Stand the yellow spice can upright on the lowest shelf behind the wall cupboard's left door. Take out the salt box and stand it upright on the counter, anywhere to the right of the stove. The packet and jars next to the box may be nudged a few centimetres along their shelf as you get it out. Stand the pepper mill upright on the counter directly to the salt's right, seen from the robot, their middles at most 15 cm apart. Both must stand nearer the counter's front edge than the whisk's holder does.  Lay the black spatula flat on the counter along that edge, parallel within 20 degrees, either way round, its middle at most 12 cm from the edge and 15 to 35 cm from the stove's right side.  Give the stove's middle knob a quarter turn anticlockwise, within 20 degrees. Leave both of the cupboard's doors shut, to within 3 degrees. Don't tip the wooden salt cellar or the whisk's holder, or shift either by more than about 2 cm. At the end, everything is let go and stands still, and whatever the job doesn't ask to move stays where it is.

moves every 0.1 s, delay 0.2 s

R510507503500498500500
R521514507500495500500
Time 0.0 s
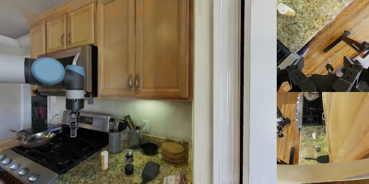C501 R427551379498600501541502409085

R537526512500492500492
R546533514500490500492
R553539515499489500486
R555540515499488500493
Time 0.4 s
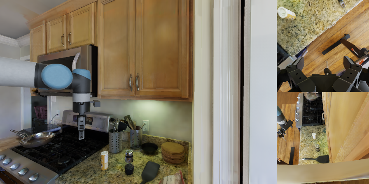C501 R438558383498600501548502413077

R555541516499488500488
R556540516500488500494
R556540517500488500489
R557540517500488500494
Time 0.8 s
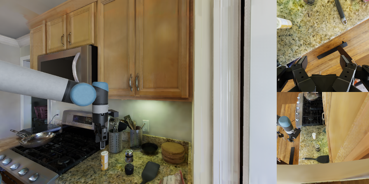C501 R458572389499600501561501421065

R556540517500488500489
R556540516500488499494
R556541516499488499489
R556542516499488500494
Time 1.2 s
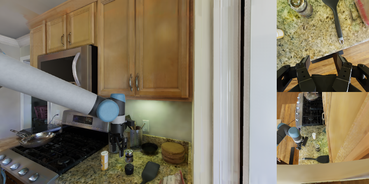C501 R476584394499600501571501430057

R550543514499489500494
R545544512500490500500
R533537508500492500500
R526530506500494501500
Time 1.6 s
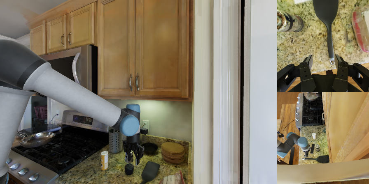C501 R496599400500600500581500441048

R513515502
R506507500
R500501498
hold
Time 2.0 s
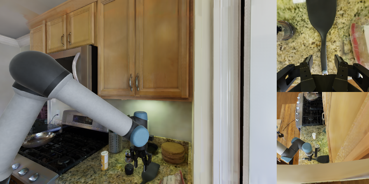C501 R504608403500600500585500447048

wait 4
R499514499
R498527499
R498542498
R498546498
R498542498
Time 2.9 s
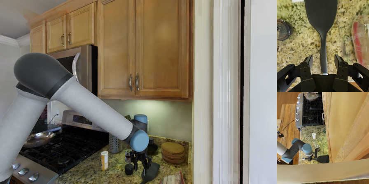C501 R504616402500600500585500447048

R498534499
R499525499500500500492
R499523499500500500492
R500514500500500500493
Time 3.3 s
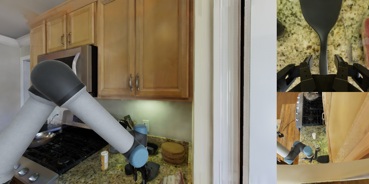C501 R503629402500600500585500447047

R499507500
hold
hold
hold
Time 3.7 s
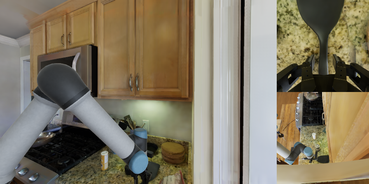C501 R503632402500600500585500447040

hold
R500500500500500500460
R500500500500500500460
R500500500500500500461
R500500500500500500476
R500500500500500500480
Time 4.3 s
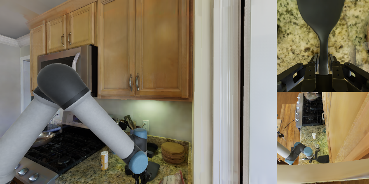C501 R503632402500600500585500447020

R500500500500500500480
R498486499500500500480
R495473498
R485462495500509500490
R477463493500518500490
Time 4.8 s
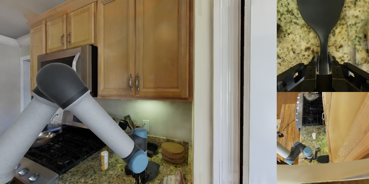C501 R503630401500600500585501447020

R470473490500528500490
R469483490500532499490
R467491490500535500490
R468491491500535500490
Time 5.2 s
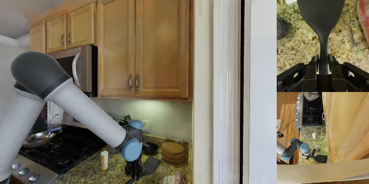C501 R493618398499600500566500425020

R466491491500535500490
R465492492500535499490
R458494497500535499490
R452497501500535499490
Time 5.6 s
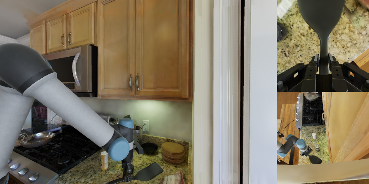C501 R483616395499600500531500405020

R442501509500533500490
R436505515500531500490
R433509522500528500490
R433510524500525499490
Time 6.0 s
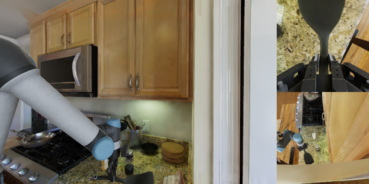C501 R462616396500600500483500401020

R441515523500520499490
R448520520500515500490
R465526514500508500490
R476528510500503500490
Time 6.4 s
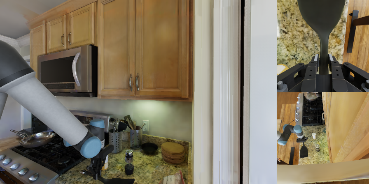C501 R442621404500600500459500409020

R489524504
R494519502
R498509500
R499504500
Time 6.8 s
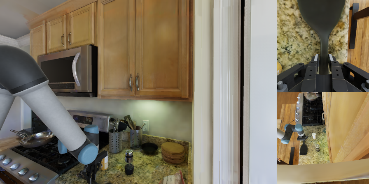C501 R434630407500600500455500411020

hold
hold
R499500500500500500520
R499500500500500500520
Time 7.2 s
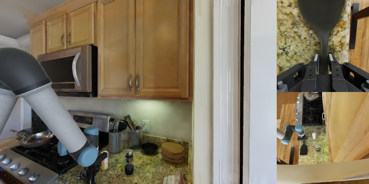C501 R434631407500600500455500411020

R499499500500500500520
R499499500500500500513
hold
hold
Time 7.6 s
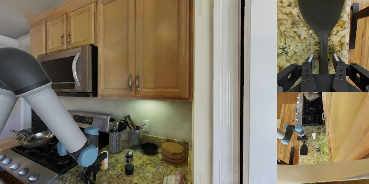C501 R434631407500600500455500411040

hold
R500485500
R500471500
R504454501501497498500
R508447502502494496500
R521457505504484489509
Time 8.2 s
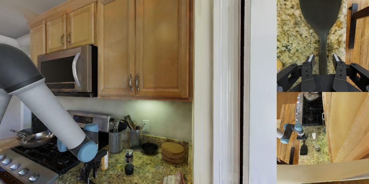C501 R434623407500600500455500411040

R530473507506476483509
R536489507507471479516
R535491507507471480508
R535493506507471480514
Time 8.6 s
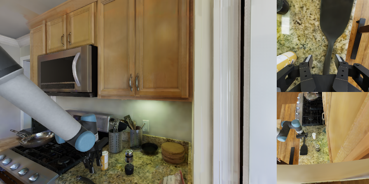C501 R442611409517598509481512403049

R535494506507470480507
R534495505507471480514
R534495506506471480508
R533495506506471480514
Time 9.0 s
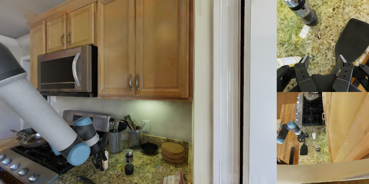C501 R454608411535590528522521405063

R534495506506471480507
R534496506507471480514
R534497507507471480508
R533501509507471480508
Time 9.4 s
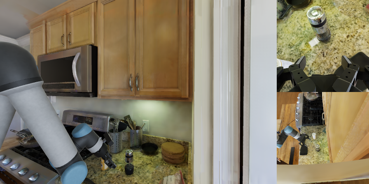C501 R466606414542576549560518422077

R533504512506471481500
R528506511505475484500
R523506510505480487500
R513504505503490493500
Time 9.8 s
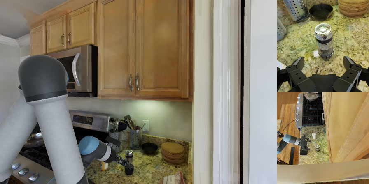C501 R476606418538563568584507447085

R507502502501496497500
R503500499
R502500499
R502500499
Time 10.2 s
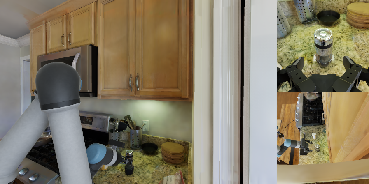C501 R480608420533558575591501459085

R502500499
R502500500
hold
hold
hold
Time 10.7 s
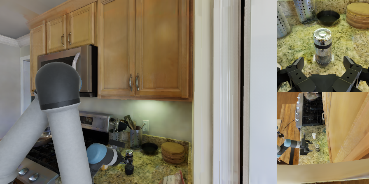C501 R480607420533558575591500459085

hold
R504507508
R507513516
R510519525500500500492
R510520527500500500492
R509517524500500500489
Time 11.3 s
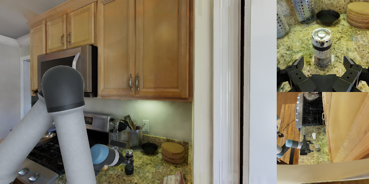C501 R483611424534558574591500459084

R507514519
R505510515500500500494
R504510515
R502506509
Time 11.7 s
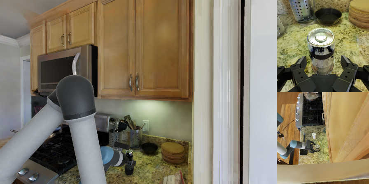C501 R486617431534558574591500458074

R500503505
hold
hold
hold
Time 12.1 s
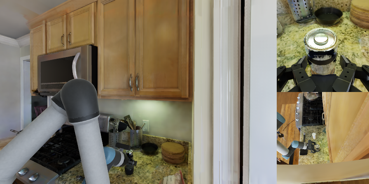C501 R487618434534558574591500458070

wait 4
R500500500500500500460
R500500500500500500460
R500500500500500500460
R500500500500500500460
R500500500500500500460
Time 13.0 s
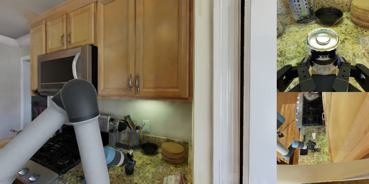C501 R487618434534558574591500458055

R500500500500500500460
R504491496
R508482491
R518483481
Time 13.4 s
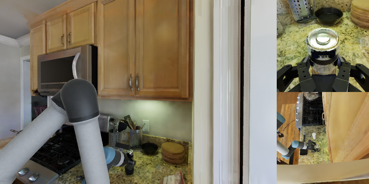C501 R487618434534558574591500458055

R526490473
R528497471
R525497474
R517501483
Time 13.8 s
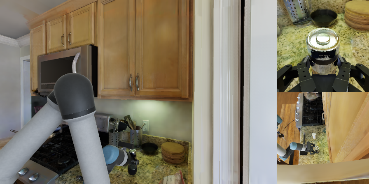C501 R495614426533558574591501459055

R512504488
R507508493
R506510494
R504507496
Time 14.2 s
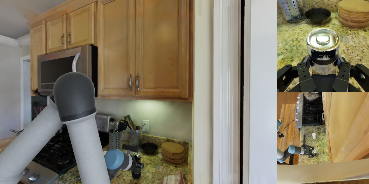C501 R499615421533558574591501459055

R503502498
R502498499
R502498499
R502498499
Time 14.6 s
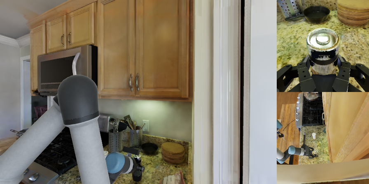C501 R500618420533558574591501459055

R502498499
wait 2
R500499500500500499520
R500499500500500499520
R500499500500500500520
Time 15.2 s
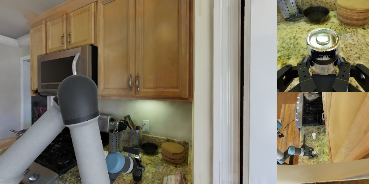C501 R500617420534558574591500458055

R500500500500500500515
hold
hold
hold
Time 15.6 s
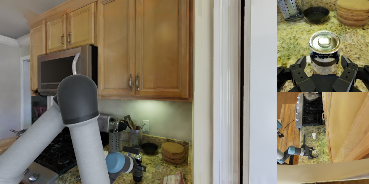C501 R500617420534557574591500458075

hold
R495493490
R490485479
R485470470501499500500
R484462469502499500500
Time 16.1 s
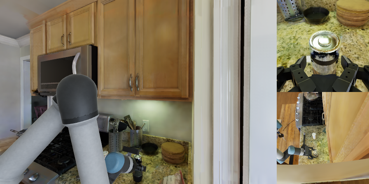C501 R499615417534558574591500458075

R484446478506498498491
R484436488508498497491
R485428495510498496484
R485428496509498497492
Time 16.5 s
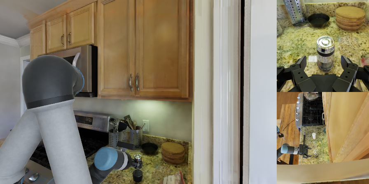C501 R494601409533554577592501460070

R486428497510497497485
R486428498510497497492
R487428500510497497485
R488429502509498497492
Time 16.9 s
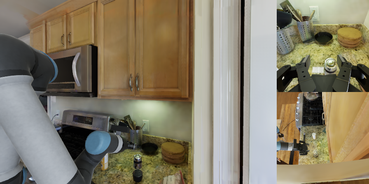C501 R488571408532541585593501464051

R490428505509497496489
R491428507510497496500
R492427510510497496500
R493428512510498497500
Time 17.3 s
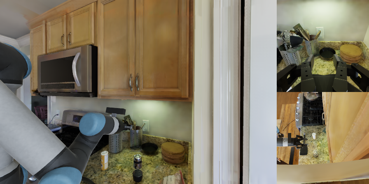C501 R484545409531529591595501467040

R494428515509498497500
R495429517509497497500
R495428519509497497500
R495429520510497497500
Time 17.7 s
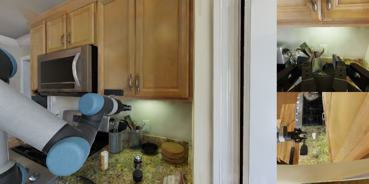C501 R482522413530518594595501470040

R494432519509497497500
R495435518509497496500
R496449514506498497500
R497460512505498498500
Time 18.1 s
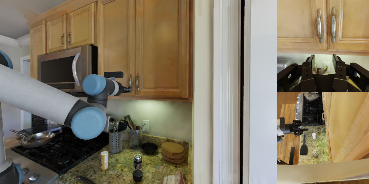C501 R481494421526505596596501474040

R498481507
R498491503
R499500501
hold
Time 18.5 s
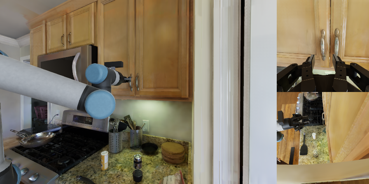C501 R480484424525500597597500475040

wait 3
R502500512
R504501524
R507501537
R509501541
R508500538500500500493
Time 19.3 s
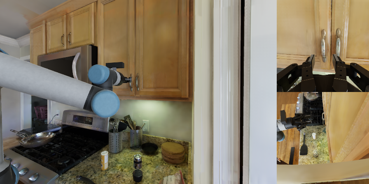C501 R481485431525500597597500475040

R507501532500500500493
R505501524500500500488
R506501521500500500494
R505500518500500500489
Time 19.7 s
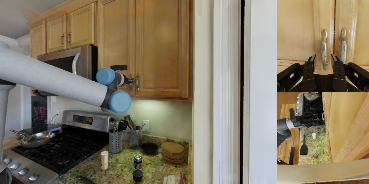C501 R484485442525500597597500475033

R505500518500500500494
R503500512500500500495
R502500505
hold
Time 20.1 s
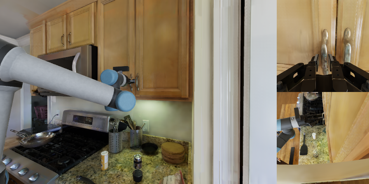C501 R485485449525500597597500475022

hold
R501500500500500500487
R501500500500500500487
R501500500500500500488
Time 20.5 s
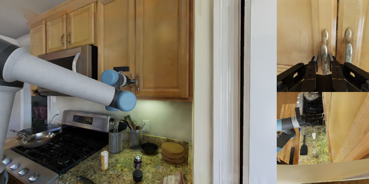C501 R485485449525500597597500475021

R499501499
R500501499
hold
hold
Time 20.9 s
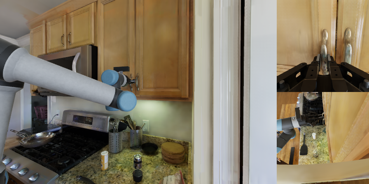C501 R486485449525500597597500475013

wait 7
R495501492500504501487
R490501484500507501490
R483501474500511501490
R480501471500512500490
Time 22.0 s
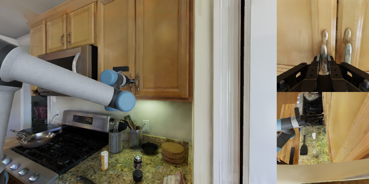C501 R484485446529500596596500471013

R476501469500514500490
R475501470500514500490
R473501471500514500490
R472501472500514500490
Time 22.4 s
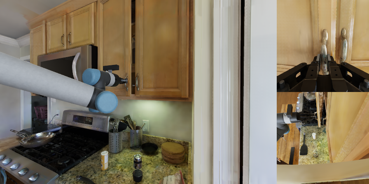C501 R477485437541500591591500459013

R470501474500514500490
R469500475500513501490
R468500476500512501490
R467500477500511500490
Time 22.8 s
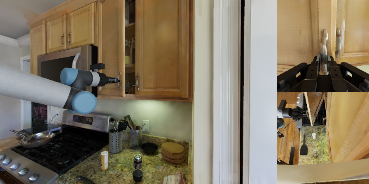C501 R465485426559500581581500441013

R465500479500511500490
R465500480500510500490
R464500482500510500490
R463500484500509500490
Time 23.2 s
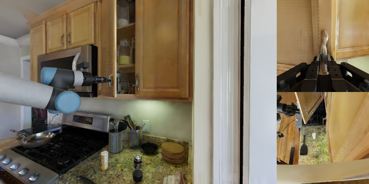C501 R453485418569500572572500431013

R462500485500510500490
R461500487500510500490
R461500489500510500490
R461500490500509500490
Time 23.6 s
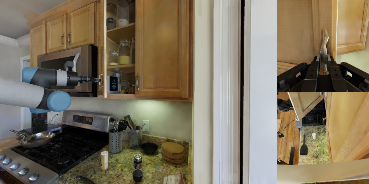C501 R439485412577500563563500423013

R461500492500508500490
R460500494500508500490
R461500496500508500490
R460500497500508500490
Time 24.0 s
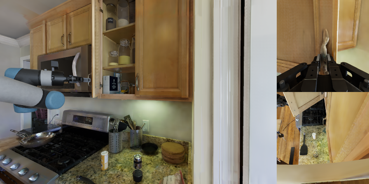C501 R427485410583500556556500417012

R460500500500507500490
R460499501500507500490
R463500502500507500490
R465499503500506500490
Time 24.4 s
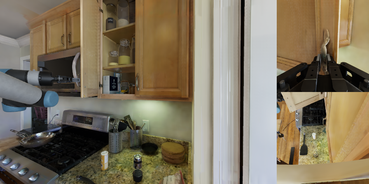C501 R411485409589500546546500411012

R479499502501504500490
R491499501
hold
hold
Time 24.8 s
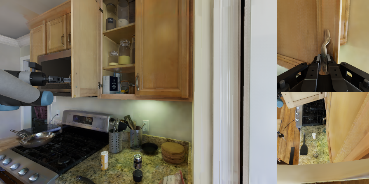C501 R402485410591500542542500409012

hold
R500499499500500500514
R500499499500500500510
R500499499500500500510
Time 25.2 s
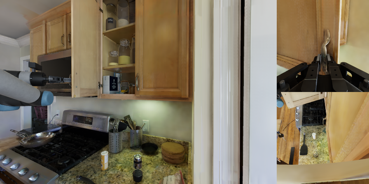C501 R402485410591500542542500409012

hold
hold
hold
hold
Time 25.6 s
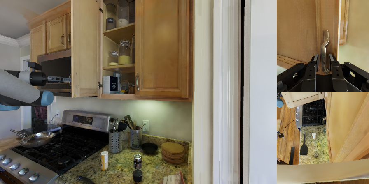C501 R402485410591500541541500409022

R488500494
R476500488
R478499472499495502500
R491499460498491503500
R513498455498487505500
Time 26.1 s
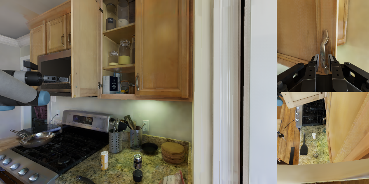C501 R397485407591500542542500409022

R525498461497487505500
R542499477497489504492
R549499490497491504492
R555499499497493503487
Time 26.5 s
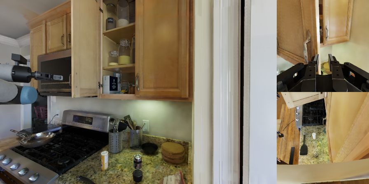C501 R402484393583506555555500416022

R554499499497493504495
R555500501497493503490
R555500502497493504494
R551500515496488503491
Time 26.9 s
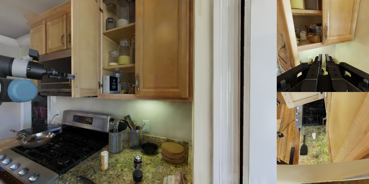C501 R423483391576513564564500423009

R546500527496484503500
R533498550497477502500
R524497563497473502500
R515498575497469501500
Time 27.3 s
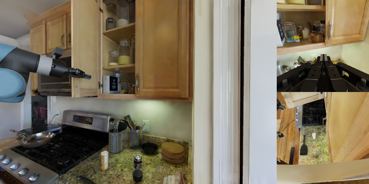C501 R440482400562518576578500437001

R515498575497469501500
R512498576498469501499
R512497575498470501499
R506501572498473501499
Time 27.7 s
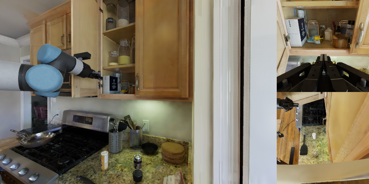C501 R444481428528522594596499472001

R500503570498476501499
R490507564498482501499
R484509560499485500499
R478511555499489500499
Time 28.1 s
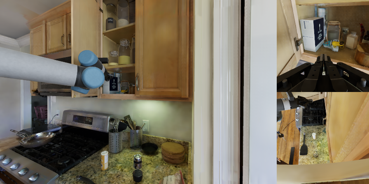C501 R445481453497524597600500503001

R476512554500490500499
R478511545500493500499
R482510537500494500499
R491506519500497500499
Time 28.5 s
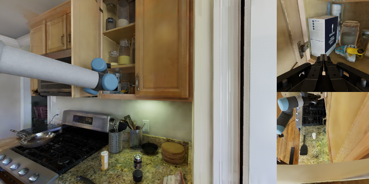C501 R437484473485524596599500516001

R496503509
hold
hold
R501502500
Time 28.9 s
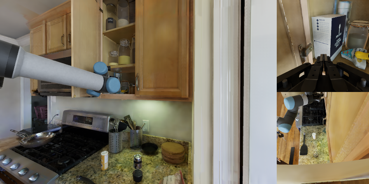C501 R434485477482524596598499518001

R501502500
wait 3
R499504512
R496507524
R494510536
R493510537
R495508534
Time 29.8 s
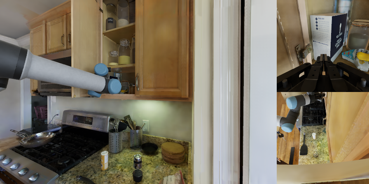C501 R433488484482524595598500518001

R497507528
R504503519
R509501514
R512499510
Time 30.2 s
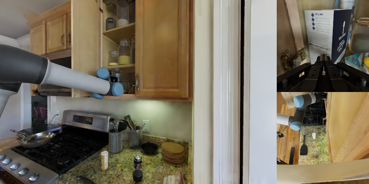C501 R433491495482524595598500518001

R513500510
R515500509
R516500509
R516500508
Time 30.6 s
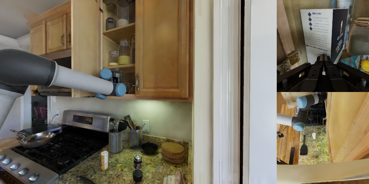C501 R437491498482524595598500518001

R516501507
R517500506
R518500506
R518500506
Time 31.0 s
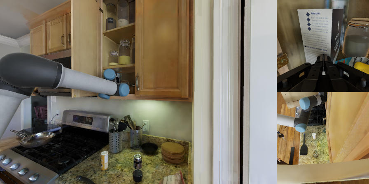C501 R441491501482524595598500518001

R518500506
R518500505
R518500505
R512500503
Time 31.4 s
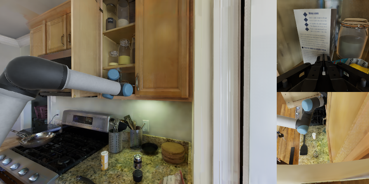C501 R448491503482524595598500518001

R506500502
R502500500
hold
R502497491500501500530
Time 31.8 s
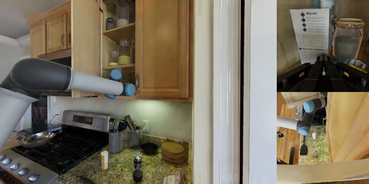C501 R451491504482524595598500518001

R502494482500501500530
R494490486500504500540
R486488496500507500540
R481488505500509500540
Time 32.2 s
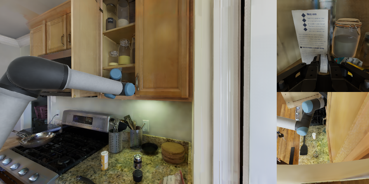C501 R451490500484524596599500517027

R481488505500509500540
R486492504500505500533
R492495501500502500520
R496498499501499500507
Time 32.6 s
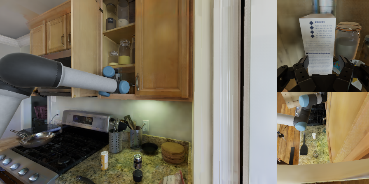C501 R446487502493525597600500507072

R497498499
R497498499
hold
hold
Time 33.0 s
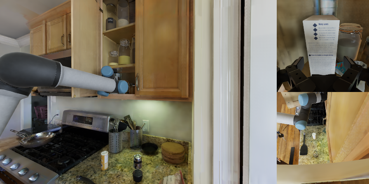C501 R445486502494524597600500506085

hold
R497498510500501500500
R495498520500503500500
R495499527
R497501526
R498501525
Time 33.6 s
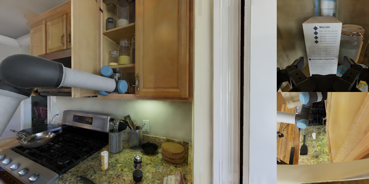C501 R444485507497524597600500504085

R498501525
R499502517
R499502508
R500502501
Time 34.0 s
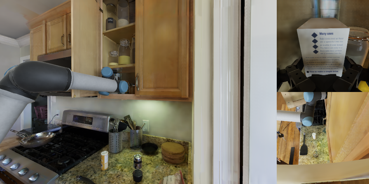C501 R444485514496524597600500504085

hold
hold
hold
R499500501500500500460
R499500501500500500460
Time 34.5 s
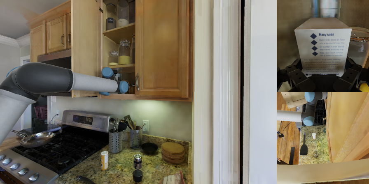C501 R444485515496524597600500504085

R500500501500500500460
R500501501500500500460
R500501500500500500460
R500501500500500500460
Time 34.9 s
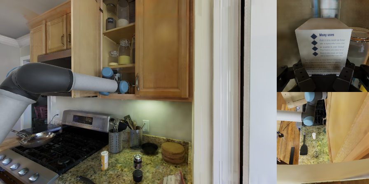C501 R443485515496524597600500504066

R500501500499500500460
R500501500499500500460
R500494497
R500488493
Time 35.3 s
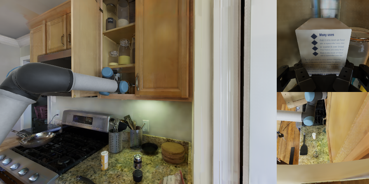C501 R443485516496524597600500504063

R500487480
R501487468
R502489459
R502487458
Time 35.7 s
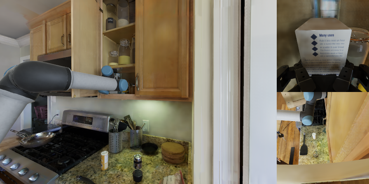C501 R443484510496526597600501504063

R502488454
R502488450
R502489440
R502489433
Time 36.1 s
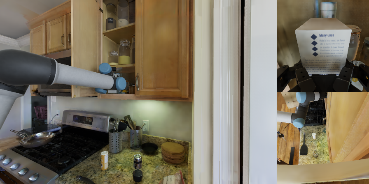C501 R444483495496526596600501504064

R502489429
R503490429
R503491429
R502492429
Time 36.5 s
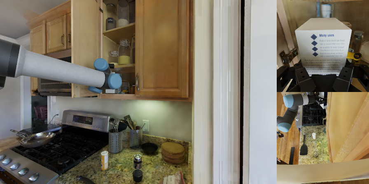C501 R445482472496526597600501504064

R505502433502501499490
R508513436502503499490
R514536450501506499490
R517549462501509498490
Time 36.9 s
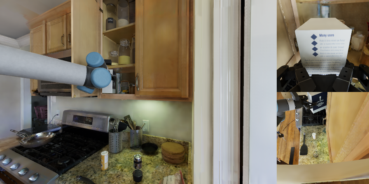C501 R447484448497525597600502503064

R520561474501510498490
R521561477502511499490
R521562479501511499490
R522563479501511499490
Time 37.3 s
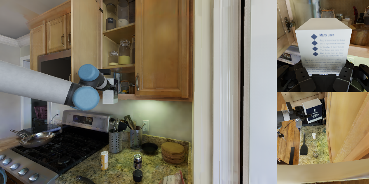C501 R454505436509524597600501491063

R521564480501510499490
R520565481501509499490
R517566484501509499490
R516567486501508499490
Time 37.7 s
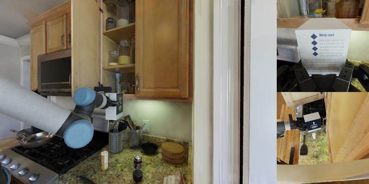C501 R461529430521523595598501478063

R513568490501508499490
R512569492501507499490
R510570495501506499490
R508570497501505500490
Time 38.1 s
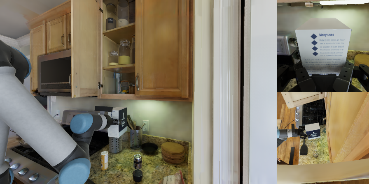C501 R466552426529523593595500470063

R507570498500505500490
R506570498500505500490
R506568498500504499490
R505564499501504499490
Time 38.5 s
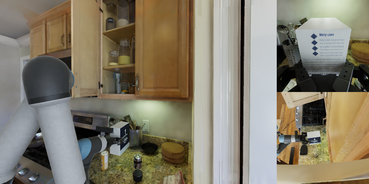C501 R469582425536523590593501463064

R504550499501503499490
R503538500
R502517500
R502506500
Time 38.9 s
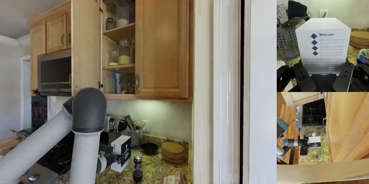C501 R470601424539523589591501459064

R501496500
R501496500
R501496500
R501496499
R501497500
R501498500
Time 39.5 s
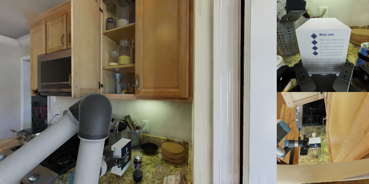C501 R471604424539522589591501459064

hold
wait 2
R500507500
R500515499
R500519499
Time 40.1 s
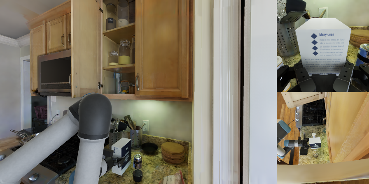C501 R471604424540522589591500459064

R500517499
R500514500
R500513500
R500508500
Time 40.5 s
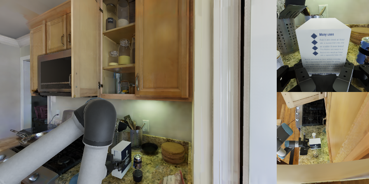C501 R471609424540521589591500459064

R500505500
R500502500
hold
hold
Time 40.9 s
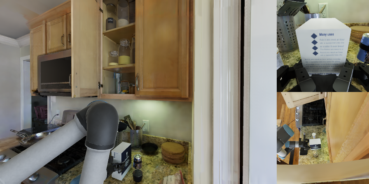C501 R471611424540521589591500459064

hold
R500501500500501500521
R500501500500501500521
R499500500500501500521
R499500500500500500516
hold
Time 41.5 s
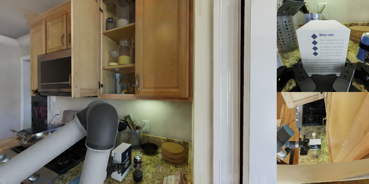C501 R471612424540521589591500459075

hold
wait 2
R495499490494500503500
R491496480488500505500
R484492468482501508500
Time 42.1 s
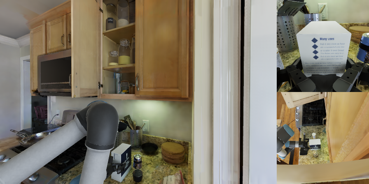C501 R471612424540522589591500459085

R480490465479501509500
R464491482483509509500
R452493503487516507500
R440495522492522506500
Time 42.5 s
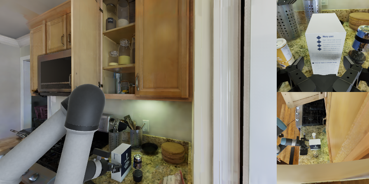C501 R463609413538548579590500456085

R438495525493523505500
R445499535495521503500
R454502542497518502500
R471504540499512501500
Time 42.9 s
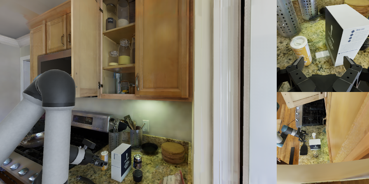C501 R441608422555558560574500433085

R480504533500508501500
R493504517500504500500
R497502508
hold
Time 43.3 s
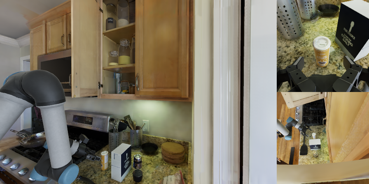C501 R433609434561559553565500424085

hold
hold
R509508507500500500490
R519517514500500500490
R524521518500500500482
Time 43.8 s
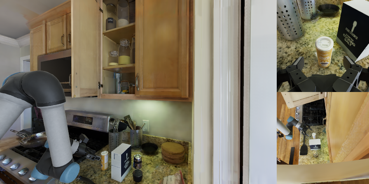C501 R433610435562559553565500424084

R523520517500500500492
R519516514500500500488
R517515512500500500495
R510508506500500500495
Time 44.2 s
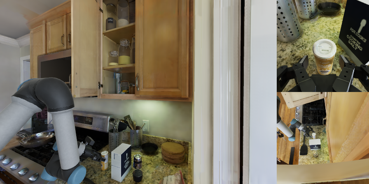C501 R441617441562559553565500424067

R505504502
hold
hold
hold
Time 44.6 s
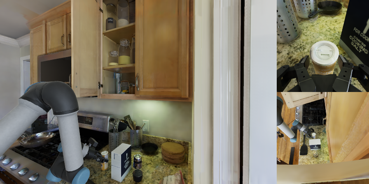C501 R444619443562558553565500424062

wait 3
R500500500499500500460
R500500500499500500460
R500499500500500500460
R500498501501500500460
R500499501500500500460
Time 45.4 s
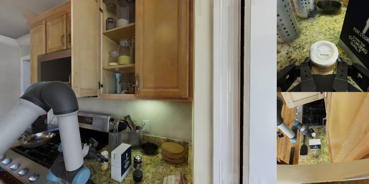C501 R444619443562559552565500424044

R500500500500500500460
R500500500500500500460
R499484501
R499470501
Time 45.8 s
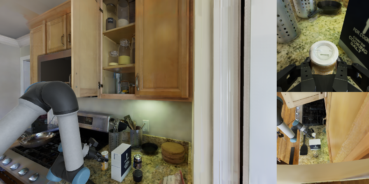C501 R444619443562559553565500424044

R498448501500498500490
R498439500500497500490
R498429497500489500490
R500427495500483500490
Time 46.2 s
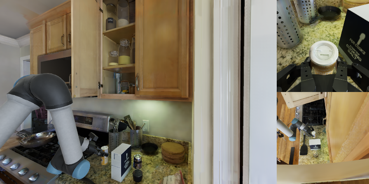C501 R443604443560559554566500425044

R501424492500477500490
R502424492501475500490
R502424492501475500490
R502424493501475500490
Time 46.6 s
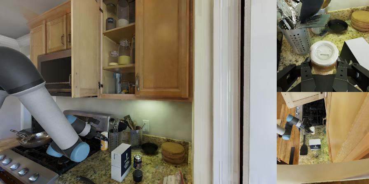C501 R443581442548559565581500441044

R502424497500478499490
R504422500500480499490
R504423505500484499490
R505422507500486500490
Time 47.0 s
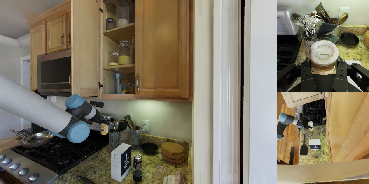C501 R444554440526559576595500468044

R505424511501489500490
R506423514501491500490
R506425517501493499490
R506425518500494499490
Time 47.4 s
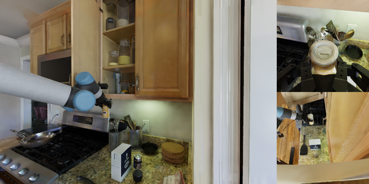C501 R446523443511559580599501485044

R507427519500494500490
R506427520500494500490
R505443535500495500490
R504458549500497500490
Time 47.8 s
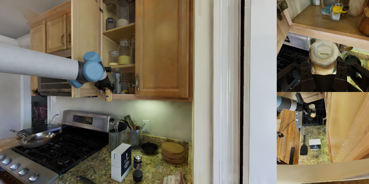C501 R449496450505559581600501493044

R501481551
R500490542
R499500523
R500500510
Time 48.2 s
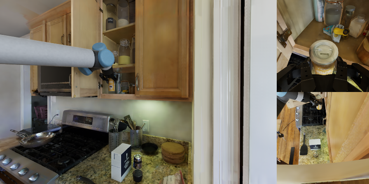C501 R450485466503559581600501495044

hold
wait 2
R499501513
R500502525
R500504537
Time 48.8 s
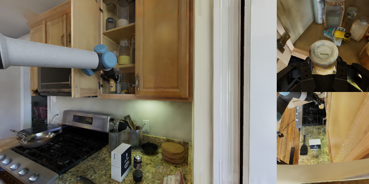C501 R450485469503559581600501496044

R501505540
R501505542
R501505541
R500506530
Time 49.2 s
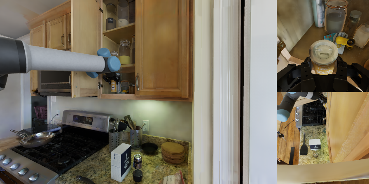C501 R450486483503559581600501496044

R499508521
R499510510
R499511507
R500508503
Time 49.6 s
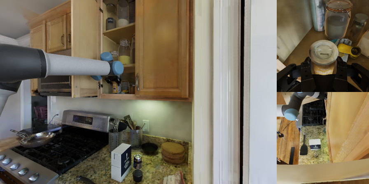C501 R451489491503559581600501496044

R500504502
R499502502
R499501501
hold
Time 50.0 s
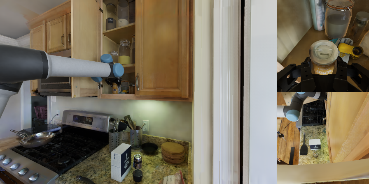C501 R451491492503559581600500496044

R500501501500500500524
R500500501500500500524
R500500501500500500524
R499500500500500500519
R500500500500500500505
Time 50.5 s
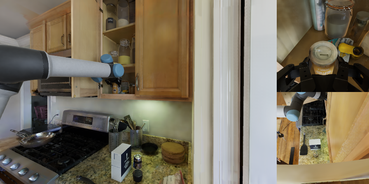C501 R451491492503559581600500496062

hold
hold
hold
hold
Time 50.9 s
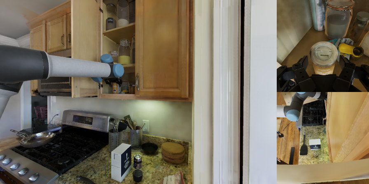C501 R451491492503559581600500496068

R499492489
R499484477
R498475464
R499473459
R497474450502503499492
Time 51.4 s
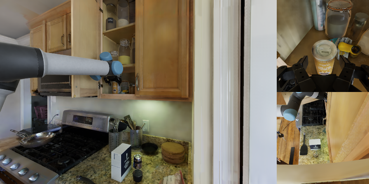C501 R450487488503559581600501496068

R496476444503505499492
R494480436504508499480
R494481432505509499487
R492483429505510499476
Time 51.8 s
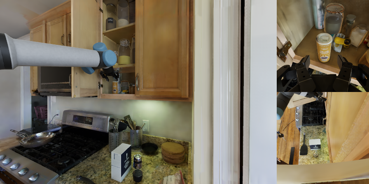C501 R448479470507557582600500492060

R492483428505510499488
R492483429505510499477
R493483429506510498488
R492483429506510498477
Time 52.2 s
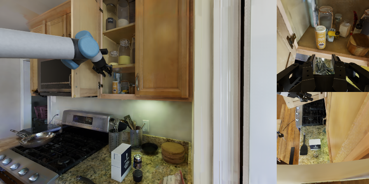C501 R445472441519551584598500479035

R492484428506510499487
R485485431505511499476
R479485434504513499487
R468486445502516499489
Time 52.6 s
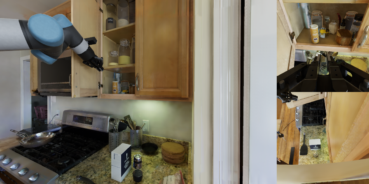C501 R441466416530545584594500466011

R462488452502518500500
R453490463501519500500
R449491467501519500500
R445493481500518500499
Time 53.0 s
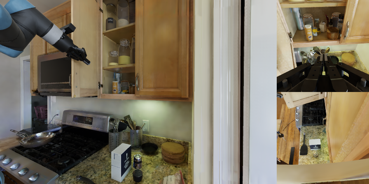C501 R428461397548542577585500447001

R444494490500517500499
R444496506500514500499
R444497514500512500499
R462499530500508500499
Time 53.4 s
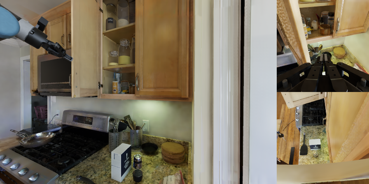C501 R408459393563543564571500430001

R476499540501506500499
R495500542501503500499
R500500536
R504499520
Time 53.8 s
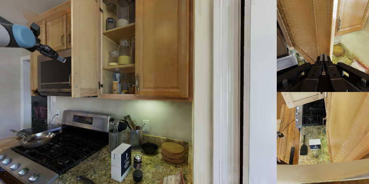C501 R397459406569542559565500424001

R502499508
hold
hold
R508499499
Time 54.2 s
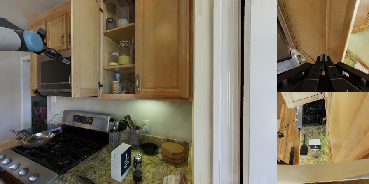C501 R398459411569542559565500424001

R515498499
R521499498
R521499498
R529500497500497500499
R537500496500494500499
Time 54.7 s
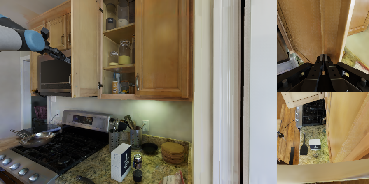C501 R404459410569542559565501424001

R547501497499492499499
R551500499499492499499
R553500503500493500499
R552500505500492500499
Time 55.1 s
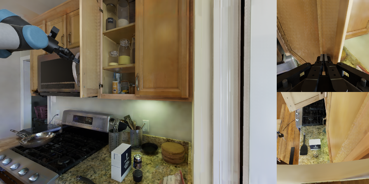C501 R417459410564542564571500429001

R551501509500492500499
R551501512500492500499
R550501516500493500499
R550500518500493500499
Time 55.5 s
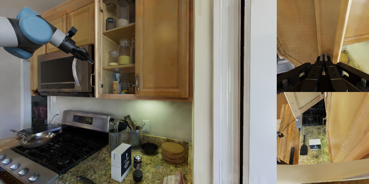C501 R438459413556542571578500438001

R548499521500492500499
R547499523500492500499
R545499527500492500499
R544500529500492499499
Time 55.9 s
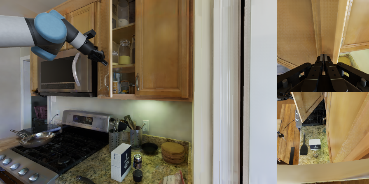C501 R453459419550543575583500445001

R541499531500492500499
R537499531500493500499
R532499530500494500499
R529500529500494500499
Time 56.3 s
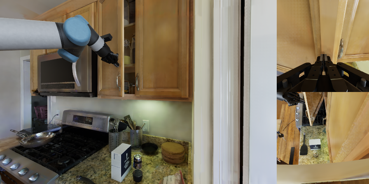C501 R470459431541543581589500455001

R524500526500495500499
R522499525500495500499
R518500522500496500499
R515500521500496500499
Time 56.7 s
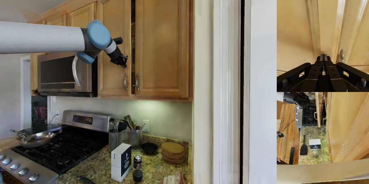C501 R479459441536543583592500460001

R512500518500497500499
R510500517500497500499
R505500510
R502500504
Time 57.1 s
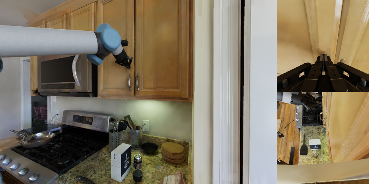C501 R484459447532543585593500464001

R499500501
hold
hold
hold
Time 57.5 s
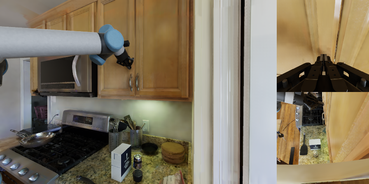C501 R485459449531543585594500465001

R492501488
R485502476
R471508462
R463513458499500500499
R450528469496500501514
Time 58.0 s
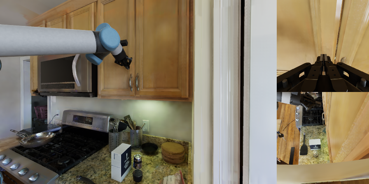C501 R481459444531543585594501465001

R444539484494501502500
R439549496492501503506
R438550498492501503494
R438550499492500503495
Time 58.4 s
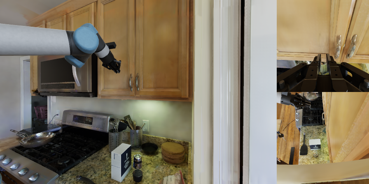C501 R461472435531549582594500465015

R438551499492501504500
R439551499492501504506
R439550499492501503500
R439550499492501503506
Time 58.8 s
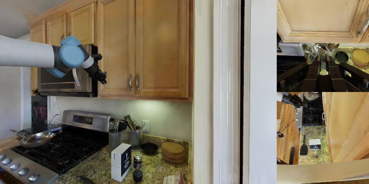C501 R438491435529559576593501464010

R438550499492501503500
R438551499491501504506
R438551499492500503500
R439551499492501504506
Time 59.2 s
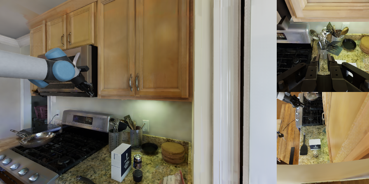C501 R416509434527567569593501463016

R439552499492501503500
R439551500491501504506
R438552499491500503500
R438552499491501504506
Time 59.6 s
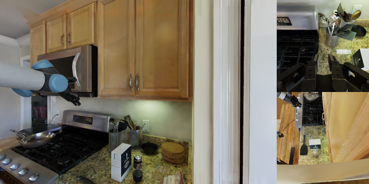C501 R394527434525575561592501462022

R439553499491501503500
R439552499491501503506
R439553499492501503500
R439552498492501504506
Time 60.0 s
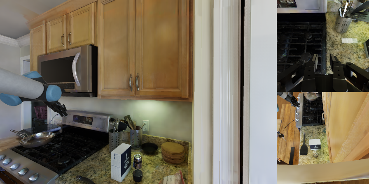C501 R372546435522582552592501461028

R439552499492501504500
R439551499491501503506
R439551499491501503500
R439550499492501503506
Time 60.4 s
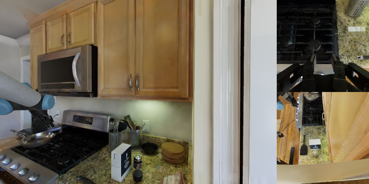C501 R349565434518588543592501460034

R439551499492501503500
R438550500493500503506
R438550501494500503500
R439548503497500502500
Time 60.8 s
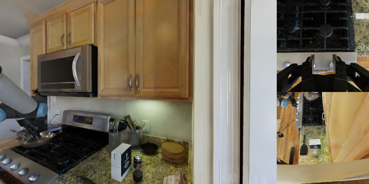C501 R327583434515593534591500459040

R440547504498501501500
R441545505500501500500
R441544506501500499500
R443542507503500499500
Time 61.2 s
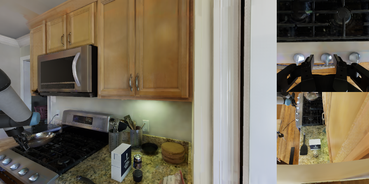C501 R305600436514594530591500458043

R445540507503500498500
R456532505
R466525504
R483513502
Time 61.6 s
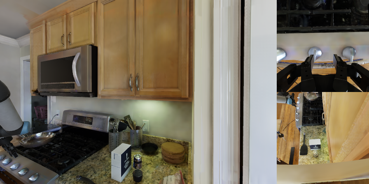C501 R285615438515593533591500458043

R493506501
hold
hold
R502511502502504501495
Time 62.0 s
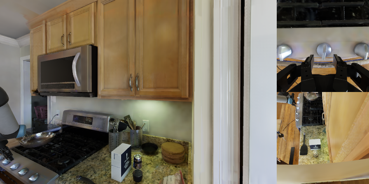C501 R281618439515593533591500458043

R504522505502508503495
R505526507502509503491
R505523507501507503495
R504519506501504501492
R504517506
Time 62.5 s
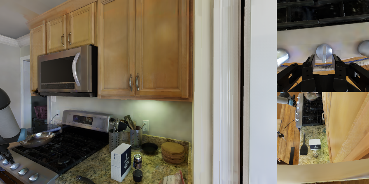C501 R282624440515593534587504451036

R503510504
R503505502
R502501501
R502501501
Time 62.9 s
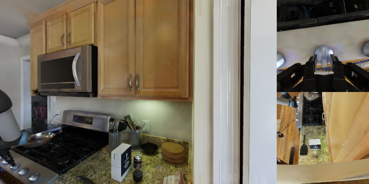C501 R283629442516593534586504449030

R502500501
R502500501
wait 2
R500500500498491497500
R500500500497482494500
R500500500495472490500
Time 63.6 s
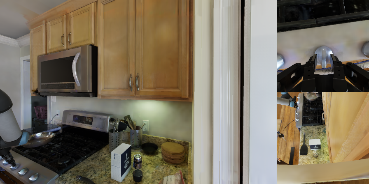C501 R283630442516593534587504451030

R500500500495468488500
R500500500494463486500
R500500500493459485500
R500500500492456484500
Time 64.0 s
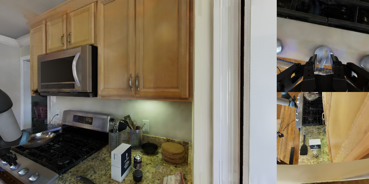C501 R283630442515593534599488488030

R500500500492454483500
R500500500493453483500
R500499500493453482500
R500500500493455483500
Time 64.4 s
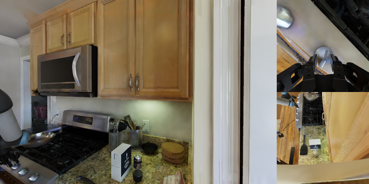C501 R283630442515593534584470544030

R500499500493457483500
R500500500493460485500
R500500500494463486500
R500500500495469489500
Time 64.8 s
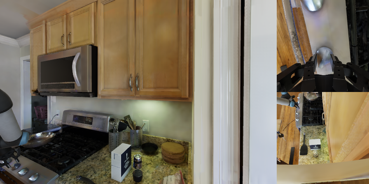C501 R283630442516593534540463584030

R500500500495473490500
R500500500497485494500
R500499500499494497500
hold
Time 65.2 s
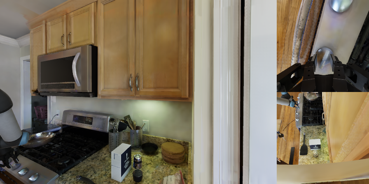C501 R283630442516593534504465594030

hold
hold
hold
R497489496500499500513
R496478493500499500513
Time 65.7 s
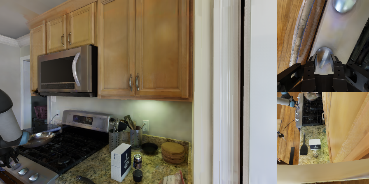C501 R284630442516593534505465594030

R496461494500500500538
R497452496500500500526
R498452498500500501540
R498457498501499501529
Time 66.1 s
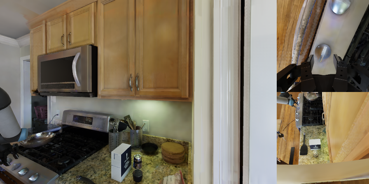C501 R283619441516593533505466594056

R498475499501500500517
R498487500
R497497500
R497497500
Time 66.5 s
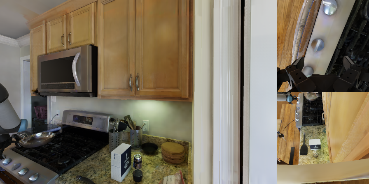C501 R283609440516593534505465594085

R497498499
R499499499
hold
hold
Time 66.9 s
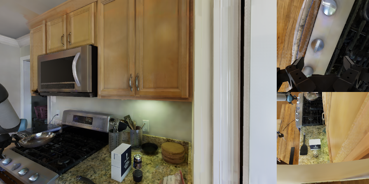C501 R283609440516593534505465594085

hold
hold
hold
hold
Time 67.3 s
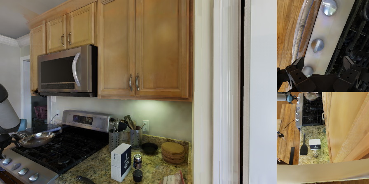C501 R283608440516593534505465594085

hold
hold
hold
hold
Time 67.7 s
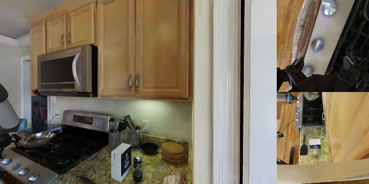C501 R283608440516593534505465594085

hold
hold
hold
hold
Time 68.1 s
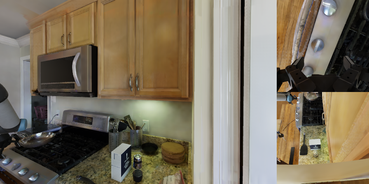C501 R283608440516593534505465594085

done
